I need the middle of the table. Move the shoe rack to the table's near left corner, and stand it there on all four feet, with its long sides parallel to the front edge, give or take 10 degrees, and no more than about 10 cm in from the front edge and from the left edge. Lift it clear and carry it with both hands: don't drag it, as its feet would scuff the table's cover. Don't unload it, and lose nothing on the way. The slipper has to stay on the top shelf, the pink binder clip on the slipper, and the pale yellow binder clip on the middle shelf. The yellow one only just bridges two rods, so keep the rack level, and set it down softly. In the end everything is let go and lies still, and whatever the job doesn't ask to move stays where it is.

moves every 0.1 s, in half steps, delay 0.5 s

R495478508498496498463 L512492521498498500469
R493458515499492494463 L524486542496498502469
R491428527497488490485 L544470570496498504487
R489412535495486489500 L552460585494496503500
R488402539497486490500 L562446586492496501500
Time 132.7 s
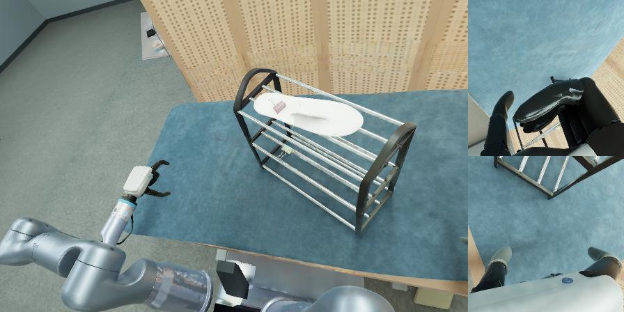C552 R581672304493586551537455581100e565603228 L378678367564570530507455589094e337609298

R489406537495486489500 L563444580490494503500
R491404537495486487500 L566436570490494503500
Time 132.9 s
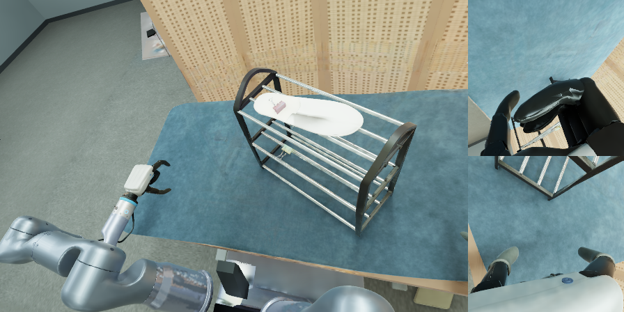C552 R581670305493586551535455582071e565600228 L380678370564571530507456589071e338607300

R491402537495484486500 L568430565490496503500
R485406537493482485500 L569424555492496503500
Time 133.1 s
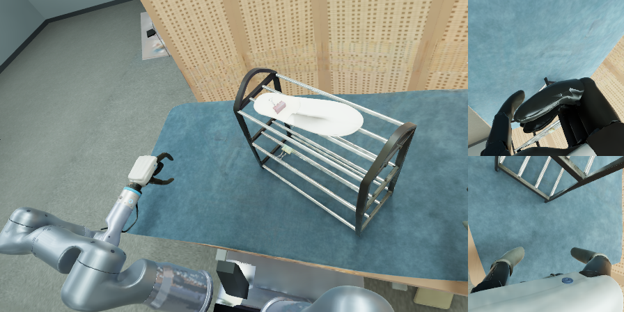C552 R579662308493587549530455584062e565592230 L384675377562572530506458590063e340604304

R478408538494478483500 L572420547492494503500
R472412538492474479500 L577416537490494503500
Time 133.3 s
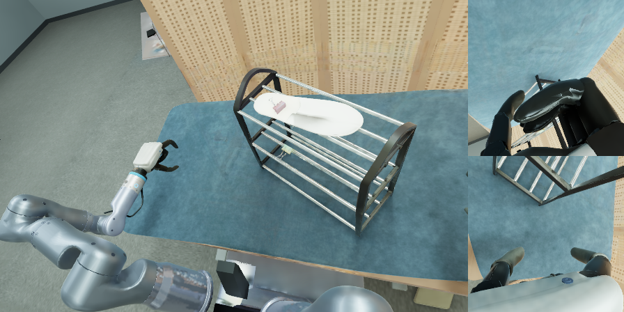C552 R578652312494588548524455586062e562582233 L390669386561574529505460592063e343598309

R473416534490472475500 L579412531488494503500
R467430529490472475500 L582412522488494503500
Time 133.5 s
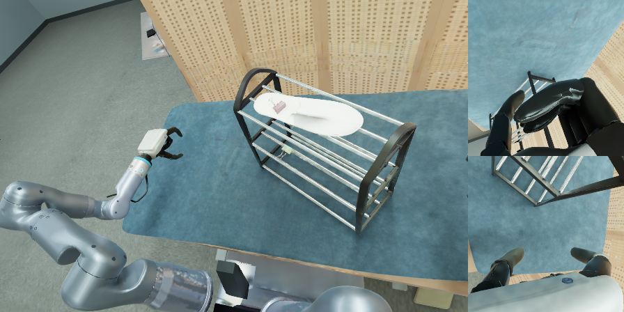C552 R577642315495589546518456588062e558572235 L397663393559576527504464593063e348591313

R466442525492472477500 L583412518490494501500
R462456521492470477500 L583416512490492501500
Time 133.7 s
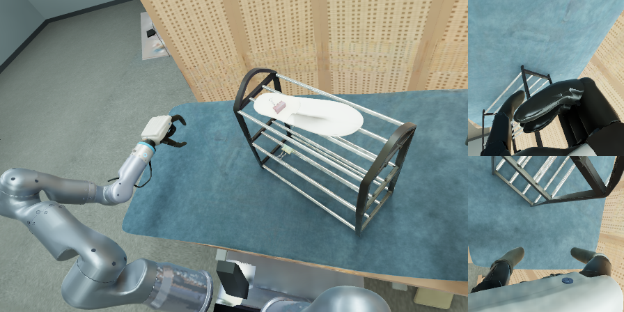C552 R575633319495590544510457590062e552564237 L404655399557578526502467594063e353583316

R462462519490470475500 L586418506490492501500
R458472516490470477500 L597422499488492499500
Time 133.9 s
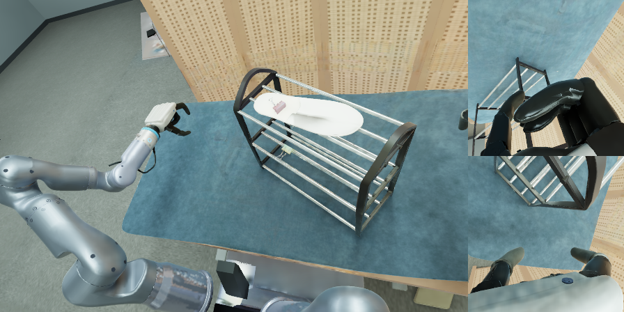C552 R572624323498591541499459591062e546558239 L411647402555580524501471596063e360575317

R459476514492472477500 L599426497488492499500
R459484510492472477500 L605436494486492499500
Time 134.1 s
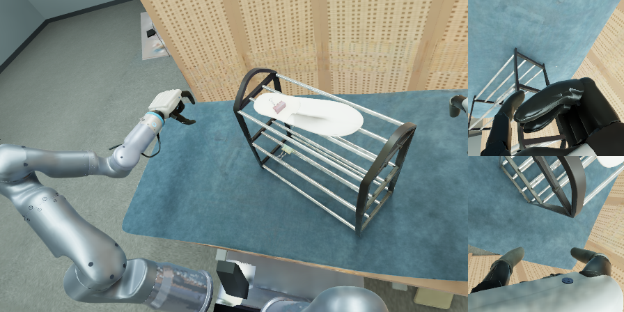C552 R569617325501593538487463592062e541554239 L419639404553582522500475597063e367567317

R457486510492470477500 L607444494486492501500
R455490508490470477500 L611454492486492501500
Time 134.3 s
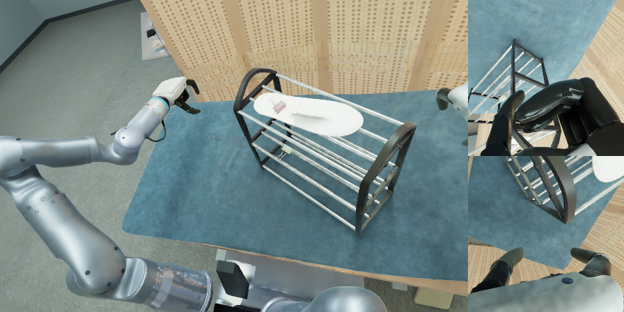C552 R565613327504593535474467591062e539552240 L427631406550584520497478597063e374561316

R455492508492470477500 L615462493488492499500
R461496506492474479500 L609478492488492501500
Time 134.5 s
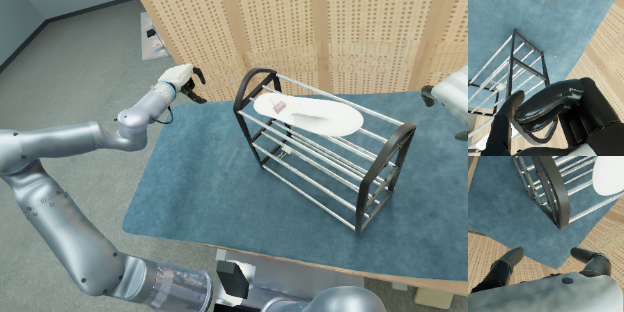C552 R561611329508594533463472589062e537551240 L436623406548586519495481598063e382557314

R463500505494476483500 L599488493488494503500
R474502504495482486500 L575498495490496501500
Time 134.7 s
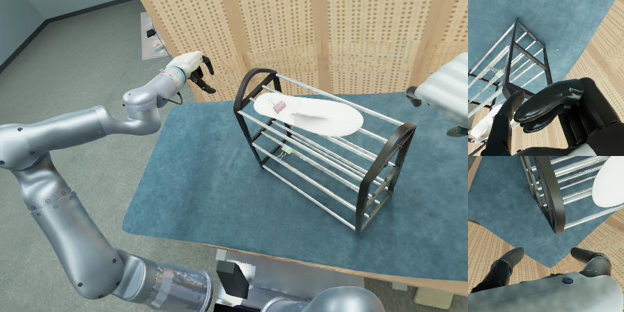C552 R557609330512594531452478585062e536551239 L446616406546587516493485599063e391556315

R480502502497488490500 L555504497494496499500
R490500501498494496500 L524504498
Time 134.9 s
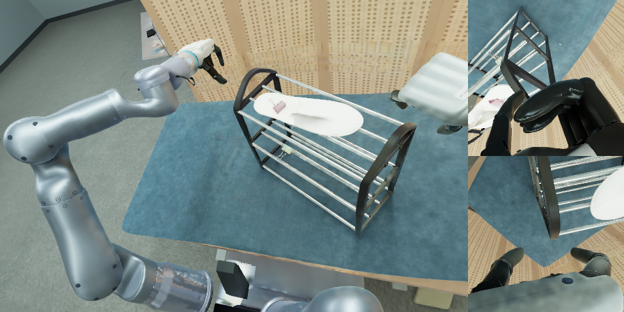C552 R552608330516594529442485580062e536550239 L457611405545588514490489599063e400557316

L510504497
hold
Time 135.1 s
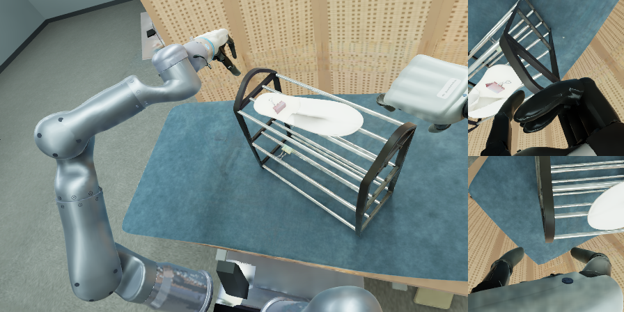C552 R548608331520594528434491575062e536550239 L467608405543589512488493599063e410560318

hold
hold
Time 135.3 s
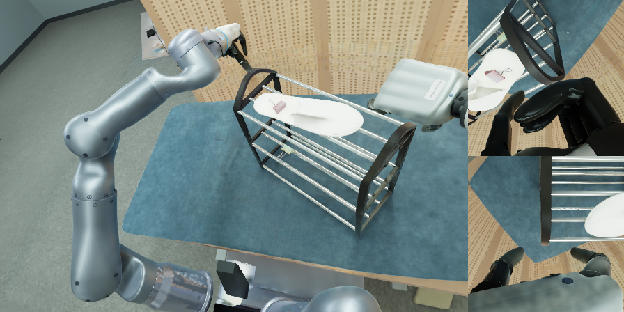C552 R546608331522593528430495571062e536551239 L474608405543590510487495599063e418564319

R500518500 L498518500
R502536500 L498534500
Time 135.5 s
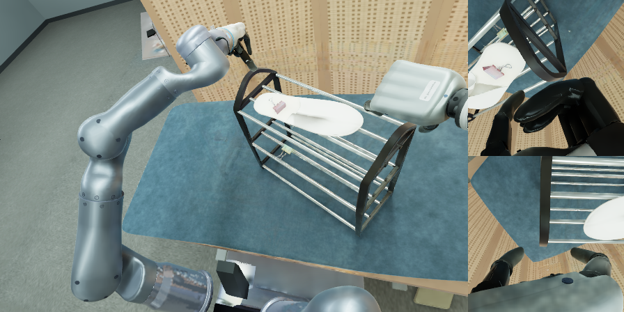C552 R545608331523593528429497570062e536551239 L476608405543590510486496599063e422566319

R502550498498500502495 L496546500500500502495
R502550498498502500495 L496546504500500500495
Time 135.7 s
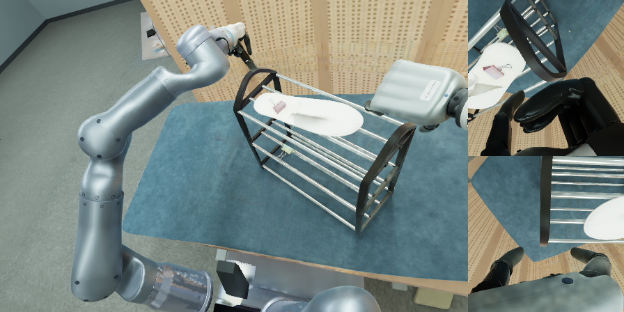C552 R545608331523593528429497570062e537551239 L476608405543590510486496599063e422566319

R502540498500502500488 L498538502500502500488
R502530498500502502490 L498526502500502502490
R502518498500502502484 L500514502502500502484
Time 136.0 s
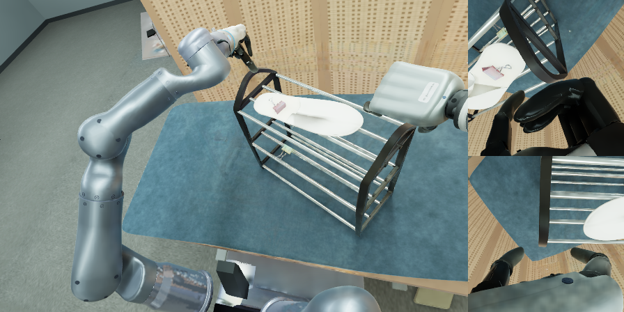C552 R545610331523593528428497569062e537551240 L477611404543590509486496599063e421566320

R500512498498500502488 L498510502502500500488
R502506500500500500460 L500508500500500500460
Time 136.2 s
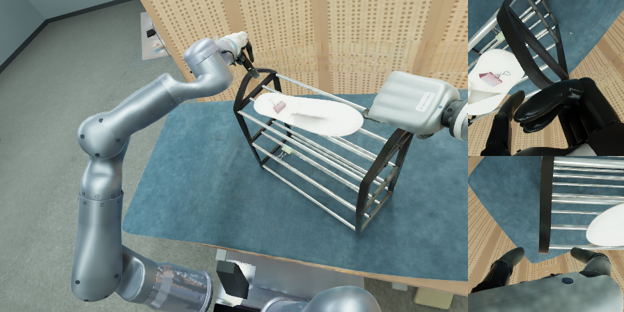C552 R545615331523593528428497569062e539552240 L476615404544589509486497599062e421566320

R502504500500500500464 L498500502500500500464
R502502500500502500491 L498498502500500500483
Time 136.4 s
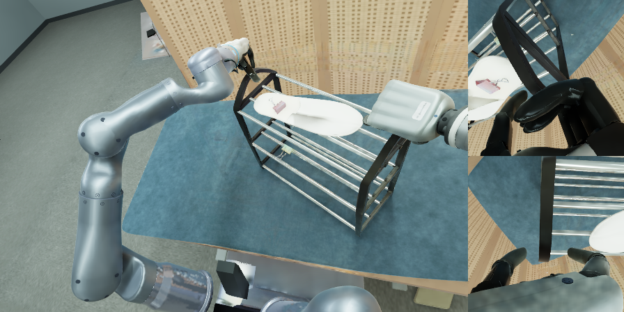C552 R545619331523593528428497569052e540553240 L476619404544590509486497599053e420567321

R502500500500502500493 L500498500500500500483
R502500500500502500493 L500498500500500500483
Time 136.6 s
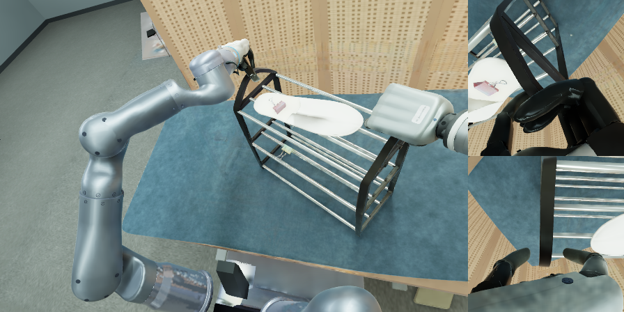C552 R545620331523593528428497569040e541553241 L476620405543590510486496599041e420567321

R504500500500502500493
R504494500 L500492500
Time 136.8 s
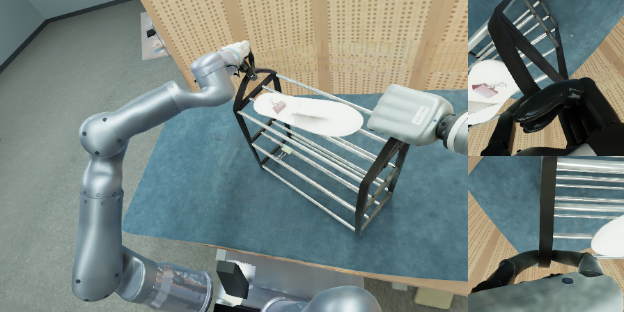C552 R545621331523593528428497569011e541554241 L476621404543590509486496599021e420567321

R504486500 L500484500
R504470500 L502468500
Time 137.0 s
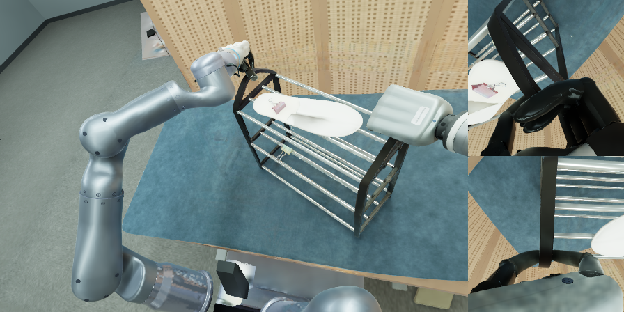C552 R545621331523593528428497569011e541554241 L476621405543590509486497599021e420567322

R504456502 L502454502
R504452504 L500450502
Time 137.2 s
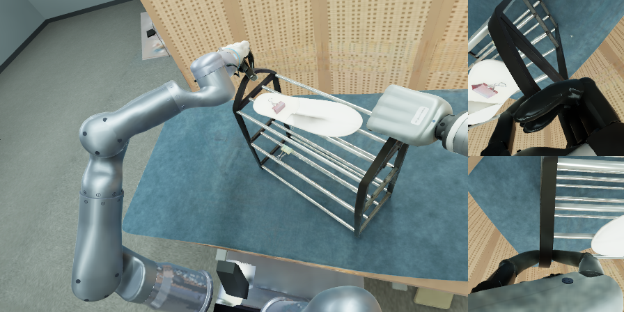C552 R545621331523593528428497569011e541553241 L476621405543590509486497599021e420567322

R504454502 L500452502
R504472502 L500470500
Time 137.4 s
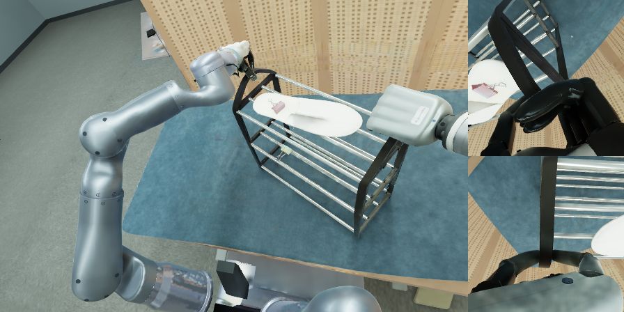C552 R545621331522594528428497569011e541553241 L476620404543590509486497599021e420567321

R504488502 L500488500
hold
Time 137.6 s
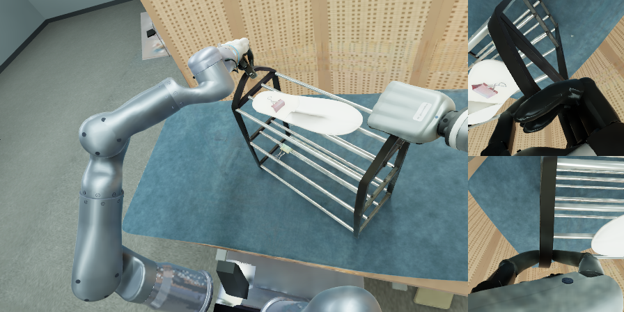C552 R545618330522594527429496570011e540552240 L476617404543590509486497599021e420567321

R502498500
R502496500
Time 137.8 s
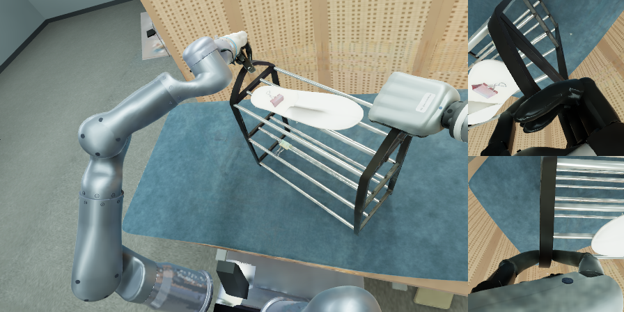C552 R545614331522594527429496570011e538552240 L476614404543590509486497599021e421566321

R502496502
R502498502
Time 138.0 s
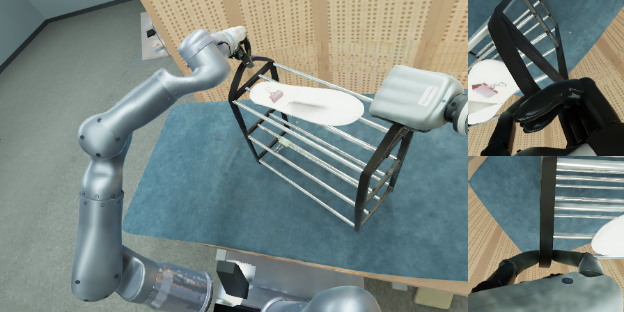C552 R545611331522594528429496570011e537551240 L476610405543590509486497599021e421566320

hold
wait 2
R498500502 L494500499
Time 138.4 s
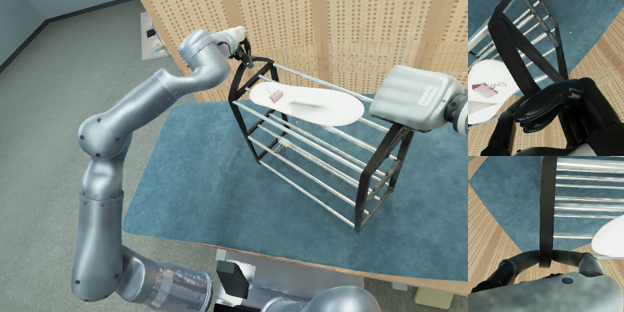C552 R545611331522593528428497570011e537551240 L476610404543590509486497599021e421566320

R492500501500498500493 L488500499
R480500502 L472500497500498500490
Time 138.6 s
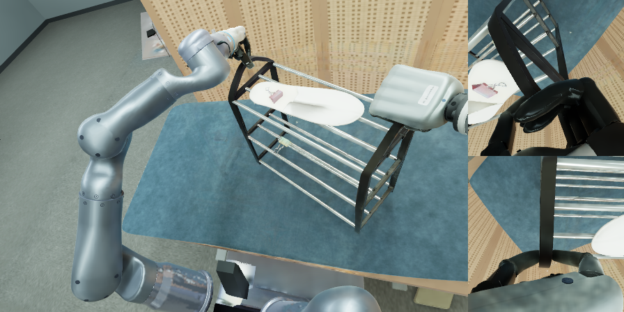C552 R545611331523593528428497570011e537551240 L476610404543590509486497599021e421566320

R471500505500496500493 L460500496500496500490
R459500508500494500493 L444498495500494500490
R451500508500492500493 L432498492500494502490
R439500508500492500493 L419500490500492502490
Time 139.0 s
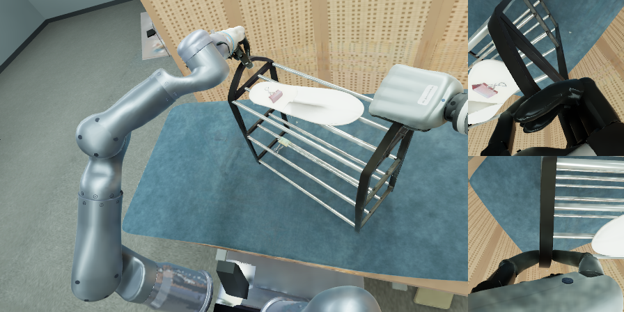C552 R545610331523593528428497569011e537551240 L475610404543590509485497599021e420565320

R433500510500490500493 L411498490502492500490
R424498513500488500493 L399498487502490500490
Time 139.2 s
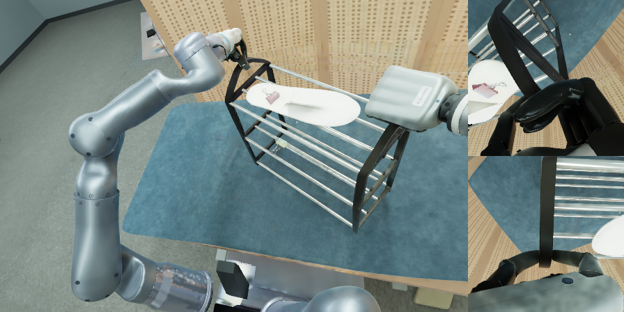C552 R543611331523593528428497569011e537551239 L473610404543590510485497599021e418564320

R418498515500488500493 L393496486500490500490
R412498514500488500493 L387498485500488502490
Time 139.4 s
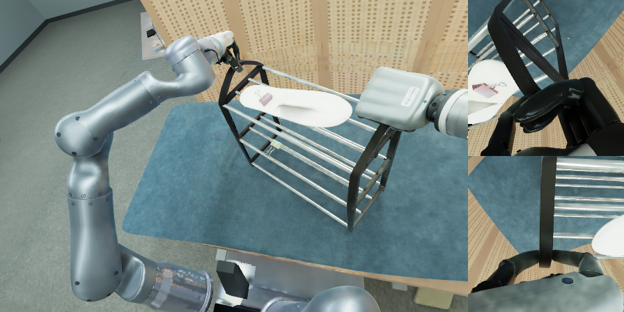C552 R538611332522593529426497567011e536550239 L467610403543590511482497598021e412562320

R410500516500488500493 L383498483500488500490
R404500517500488500493 L377498483500488500490
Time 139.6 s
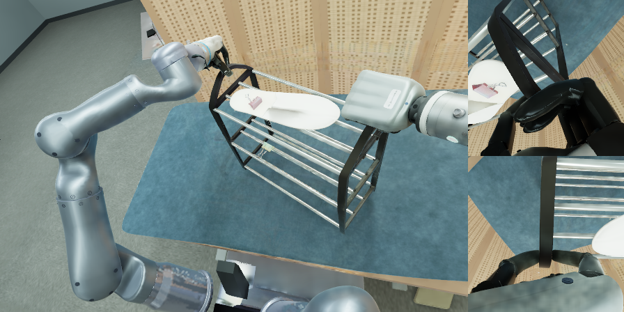C552 R532611333521593529424497565011e534550239 L458610402543590512479497598021e406559318

R400500519500486500493 L371498480502486500490
R398500519502486500493 L369500478502486500490
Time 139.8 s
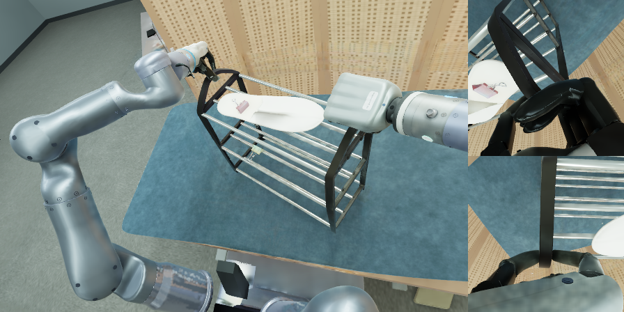C552 R524611334520593530421497562011e534549238 L448610400542589514476497597021e398556316

R396500518502484500493 L367500480500486500490
R392500520500484500493 L366500477500486500490
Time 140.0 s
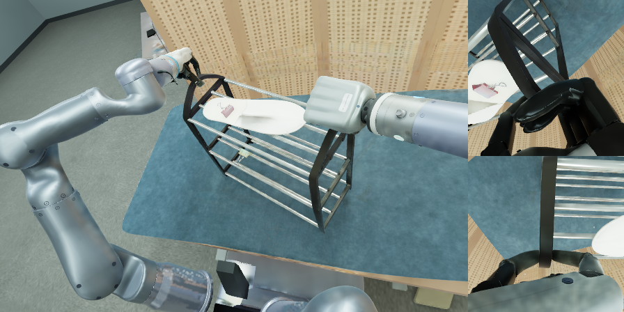C552 R516611336519593531419497558011e534549238 L436610399542590515472497596021e390554313

R391500522502484498493 L364500477500486500490
R391500522504484496493 L366500475500486500490
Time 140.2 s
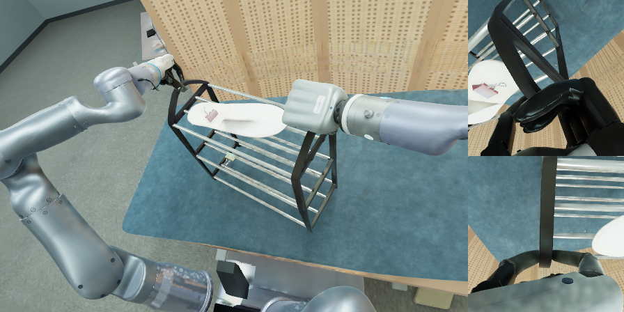C552 R506610338517593531416497555011e535550239 L424610397541590518467496594021e382553308

R391500522502484496493 L368502476500484498490
R393500522502484496493 L372502476500484498490
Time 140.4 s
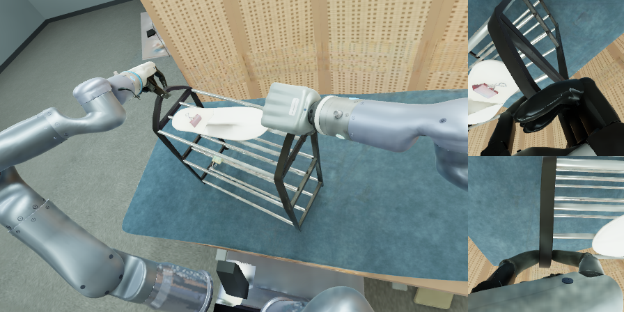C552 R496611340515593532414497551011e539552242 L411610395540589520463496593021e376552301

R395500522504484498493 L374500476500486498490
R398500521502486498493 L380500477500486498490
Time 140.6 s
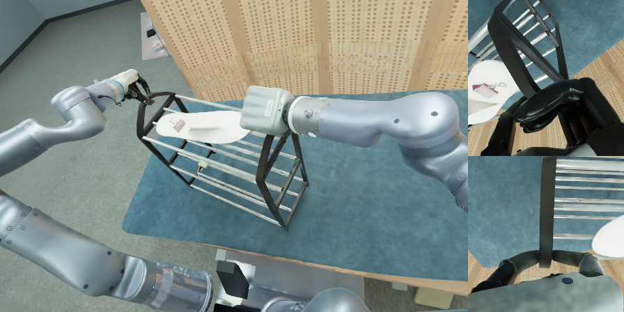C552 R485611342513594532412496547011e543555247 L397610392539590522458496591021e371551294

R402500521502488498493 L385498481502486498490
R408500522502488498493 L393496482502488498490
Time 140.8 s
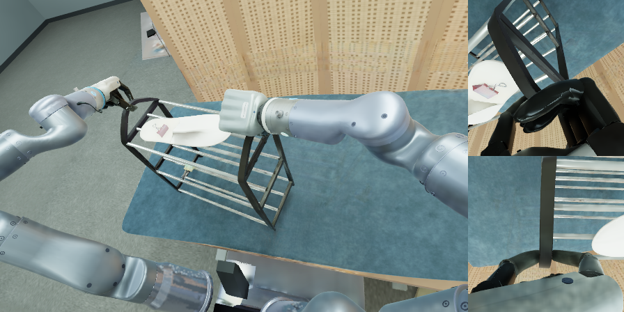C552 R473611344512594533409496542011e544556255 L384610390537590524454496589021e368551287

R410502518500488500493 L397498482500488498490
R418502517502488498493 L407498483502488498490
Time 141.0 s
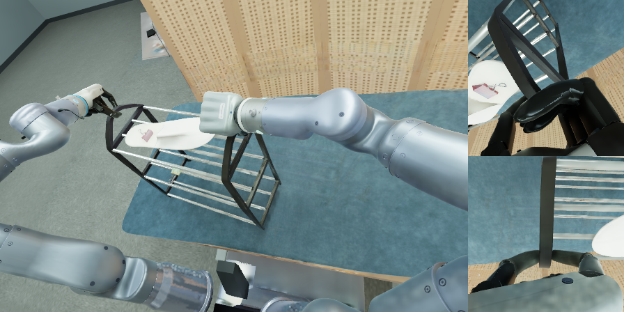C552 R465610346511594534408497538011e543556262 L374610388537590525450496587021e367551282

R424502515502490498493 L415498486502490498490
R433502512500492500493 L425498487502490498490
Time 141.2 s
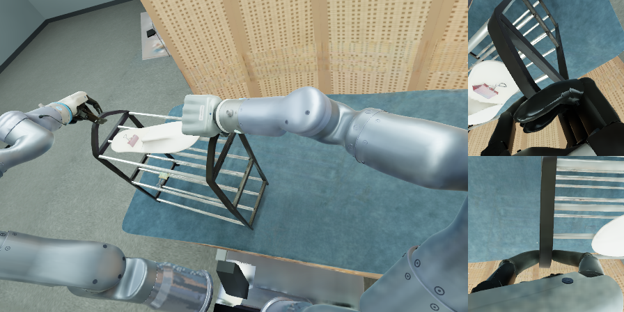C552 R452610348509593535406497533011e537556271 L358610385535590527445496584021e367550277

R441502513500492500493 L434498492502490496490
R453510510500494498493e454502520 L448508493502492496490
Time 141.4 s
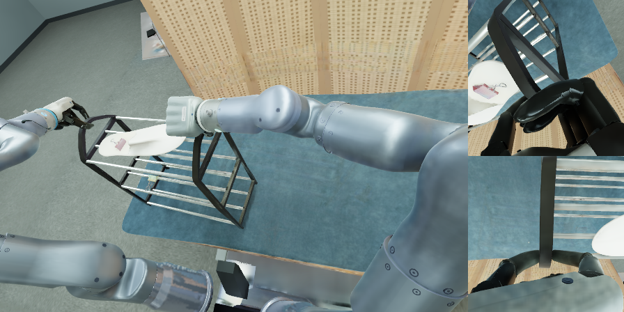C552 R443610350507593535404497529011e531556277 L347610383533590528442496581021e367550275

R461516506500494498493e460504516 L458514496502494496490
R472526501 L472522499
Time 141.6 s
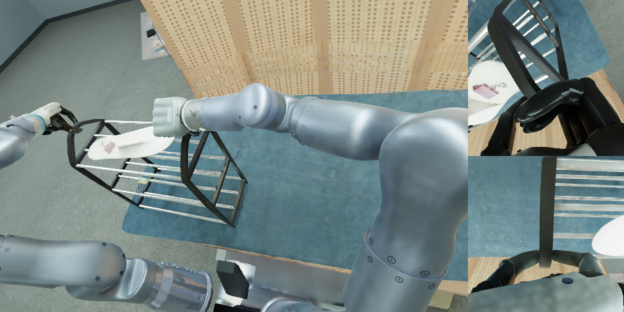C552 R435610352506593536403497525011e526557282 L338610381532590529439496579021e368550275

R482532502 L482526502
R494536501 L494530503
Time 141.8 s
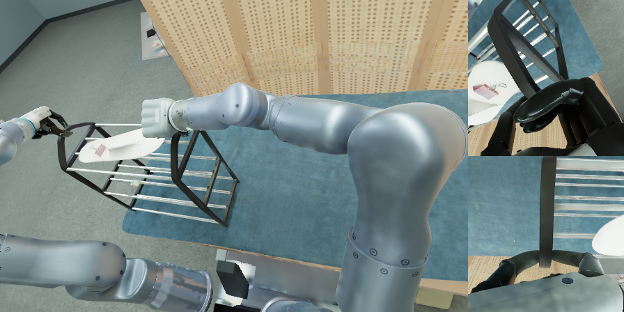C552 R428610353505593537403496522011e521557285 L330610379531590530437496577021e368550275

R500538500 L500536502
R502532498 L502530502
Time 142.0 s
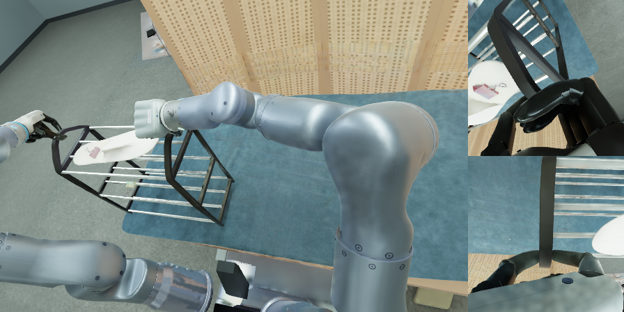C552 R423611354505593538402497520011e517558288 L325611378531590531435496576021e367550276

R500526498 L502524502
R502520500 L502516502
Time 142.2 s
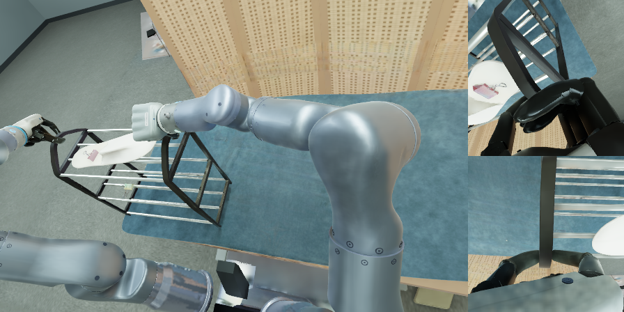C552 R421613355504593537402497519011e515559289 L322613378531590532434496575021e367550278

R502516500 L502514502
R502510500 L502508504
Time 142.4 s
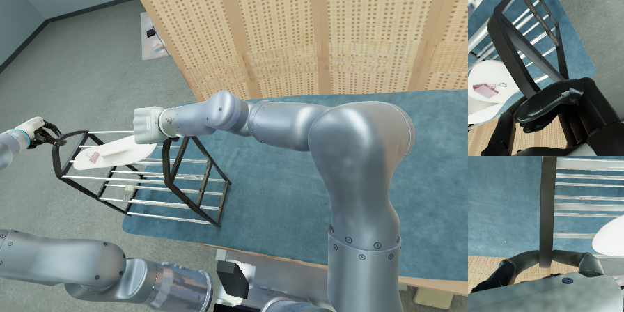C552 R420616355504593537402497519011e515561291 L322616378532589532434496575021e367550279

R502508498 L502506502
R502508498 L502506500
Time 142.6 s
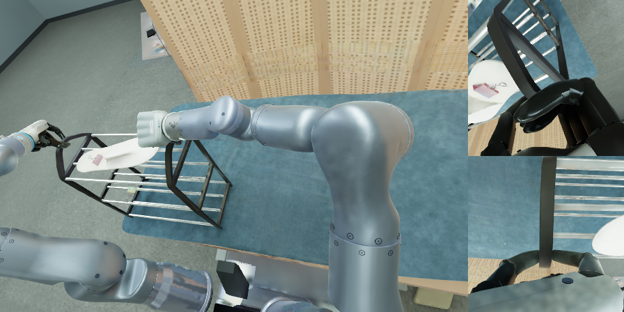C552 R420619355504593537402497519011e516562293 L322619378532589532434496575021e367550280

R502506498 L502504500
R502506498 L502504500
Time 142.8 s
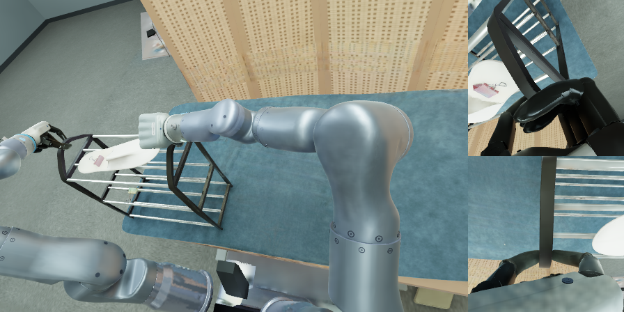C552 R420621355504593537402497519011e516563294 L322620378532589532434496575021e367550281

R502508498 L502504500
R502506498 L502504500
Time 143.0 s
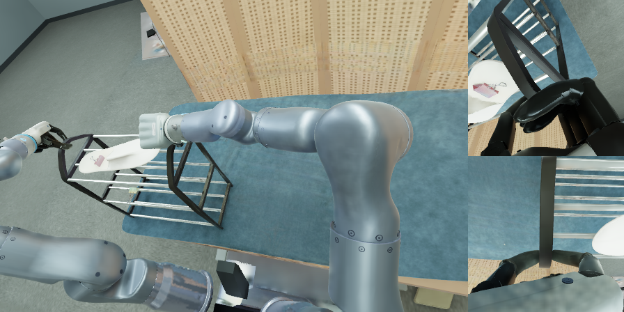C552 R420621355504593537402496519011e516564294 L322621378532589533434496575021e367550281

R502506498 L502504500
R502506498 L502504500
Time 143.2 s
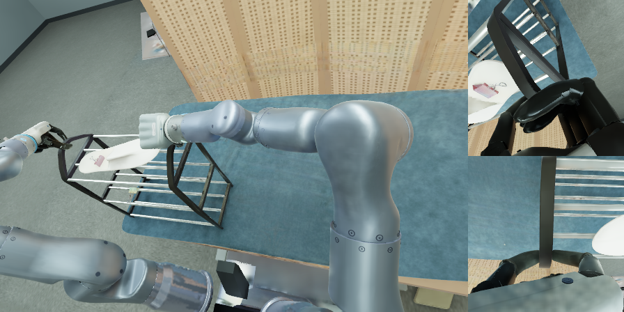C552 R420621355504593537402496519011e516564294 L322621378532589533434496575021e367550281

R502506498
R502506498
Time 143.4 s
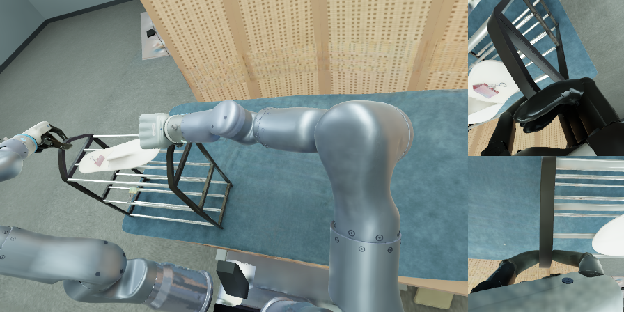C552 R420621355504593537402496519011e516564294 L322621378532589533434496575021e367550281

R502506498
R502506498
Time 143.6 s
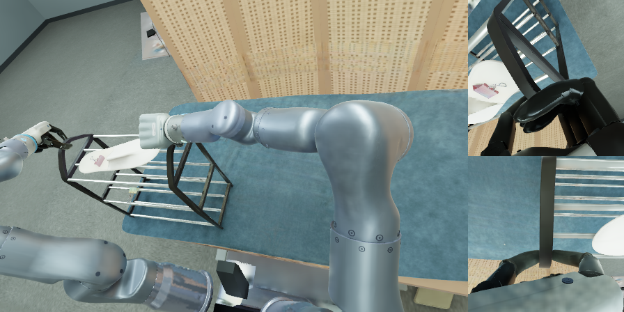C552 R420621355504593537402496519011e516564294 L322621378532589533434496575021e367550281

R502506498498498500535 L502502500500500500525
R502506498498498500535 L502502500500500500525
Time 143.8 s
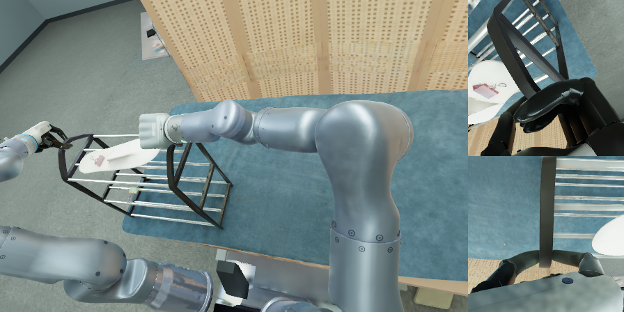C552 R420621355504593537402496519011e516564294 L322621378531589533434496575021e367550281

R500504498498500500523 L500500500500500500517
R494494495500498500506 L496496500500498500506
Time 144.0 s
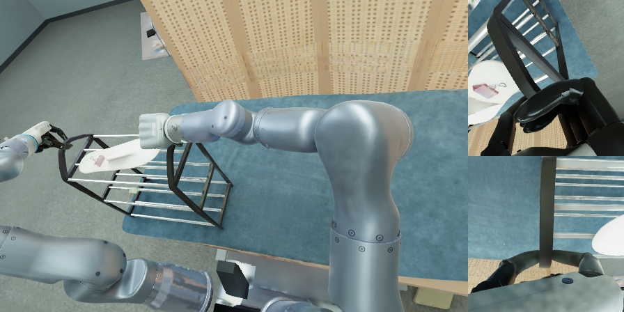C552 R420621355504593537402496519011e516564294 L322621378531589533434496575021e367550281

R496496498 L496496500
R498496500 L496496500
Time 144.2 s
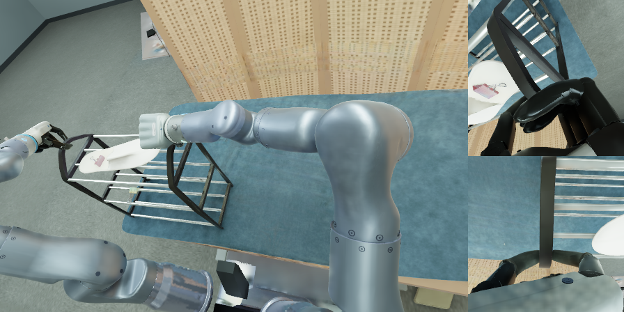C552 R420621355504593537402496519013e517564294 L322621378531589532434496575021e367550281

hold
R500482500500500500528 L500482502502500500528
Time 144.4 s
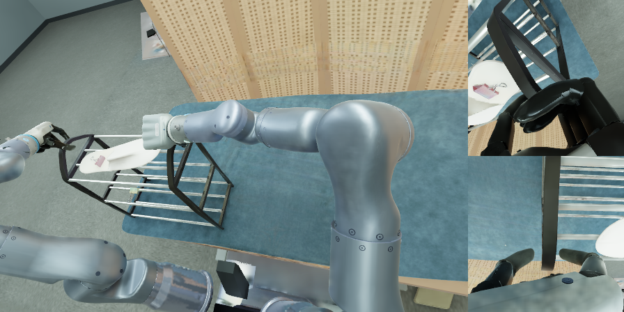C552 R421622355504593537402497519033e517564294 L322622378532589532435496576034e367550281

R500466500500500500528 L500466500502500500528
R510436499502500500525 L510436497500498498525
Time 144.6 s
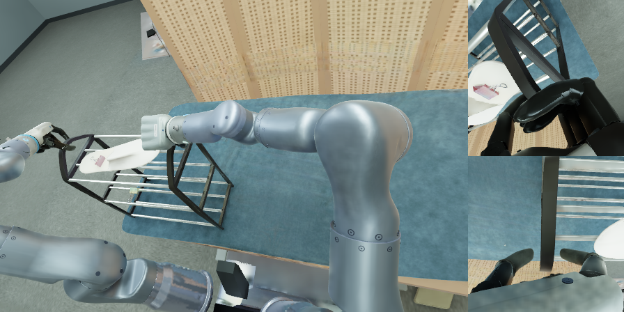C552 R420622355504593536402497518034e516564294 L322622378531590532434496575035e367550281

R523416494502500500514 L522414496503498494514
R551416491502500500509 L555414491502500496508
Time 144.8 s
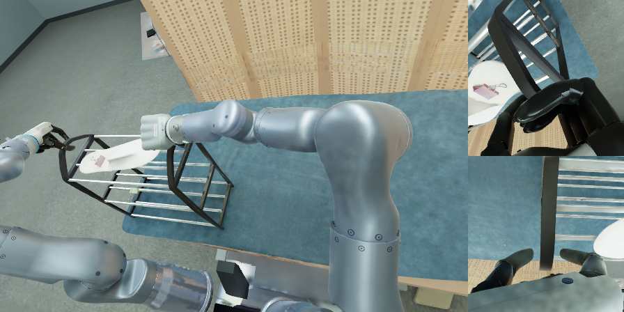C552 R420622355504593537402497518034e516564294 L322621378531589532434496575035e367550281

R574432483 L578432483
R572460485 L570458480
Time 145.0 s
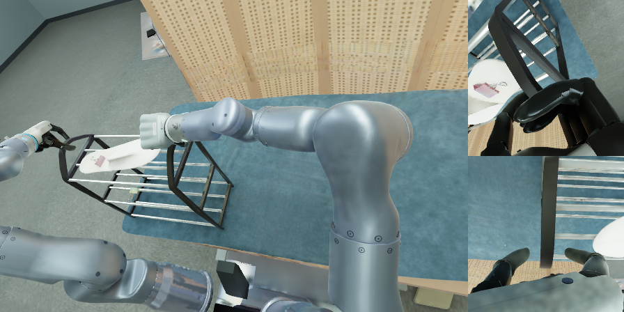C552 R420620355504593536402497518052e516562293 L322619378530590531435496576053e367550280

R557480487 L554478483
R529498491 L527494488
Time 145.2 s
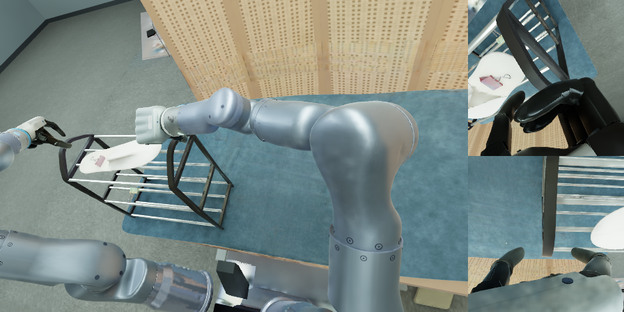C552 R422613354504593536402497519065e516559289 L323613377530590531434496575066e367550277

R508498497 L509498495
L498502498
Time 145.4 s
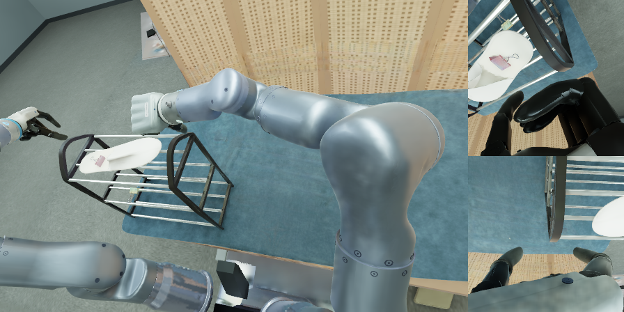C552 R427604353504593537402497519067e518555284 L330604377533589533434496575068e368550272

hold
hold
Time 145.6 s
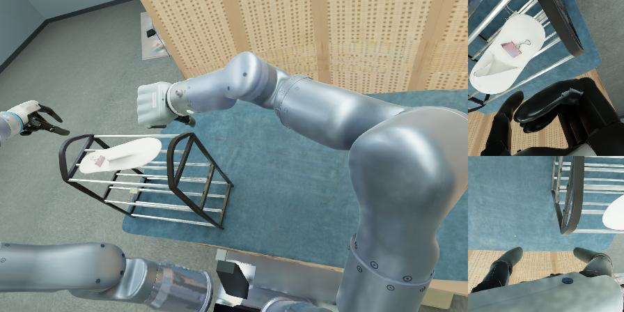C552 R435601352504593537402497519068e522553279 L336600375532589533434496575068e368550269

hold
hold
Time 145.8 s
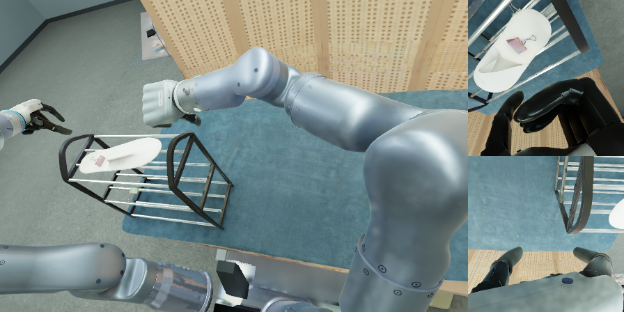C552 R437600352504593537402497519068e524553278 L339600375532589532434496575068e368550268

hold
hold
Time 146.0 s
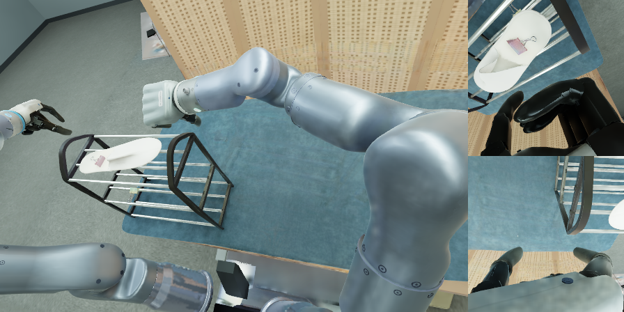C552 R437600352504593537402497519068e524553278 L339600375531589532434496575068e368550268

hold
hold
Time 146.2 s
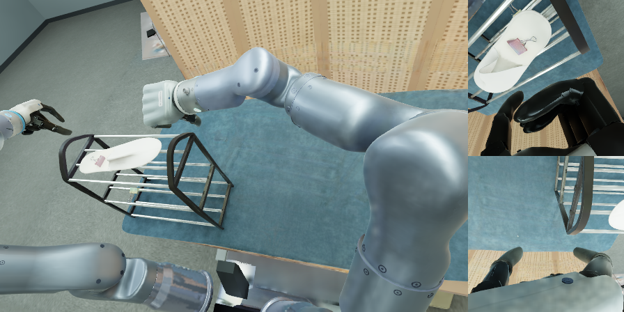C552 R437600351504593537402497519068e524553278 L338600374531589532435496575068e368550268

hold
hold
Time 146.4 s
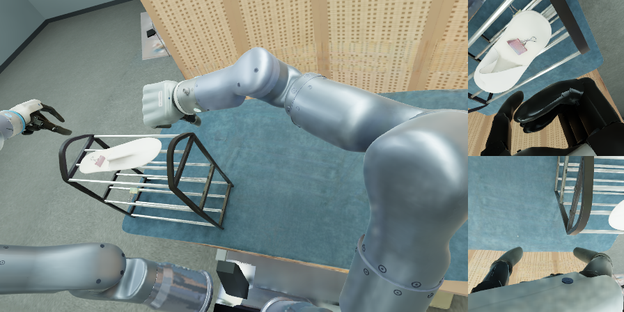C552 R437600351504593537402497519068e524553278 L338600374531589532435496575068e368550268

hold
hold
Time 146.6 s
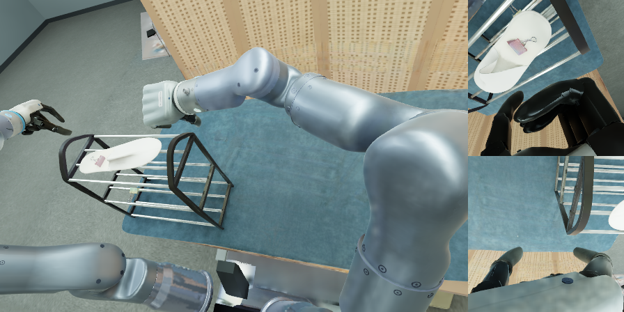C552 R437600351504593537402497519068e524553278 L338600374531589532434496575068e368550268

done
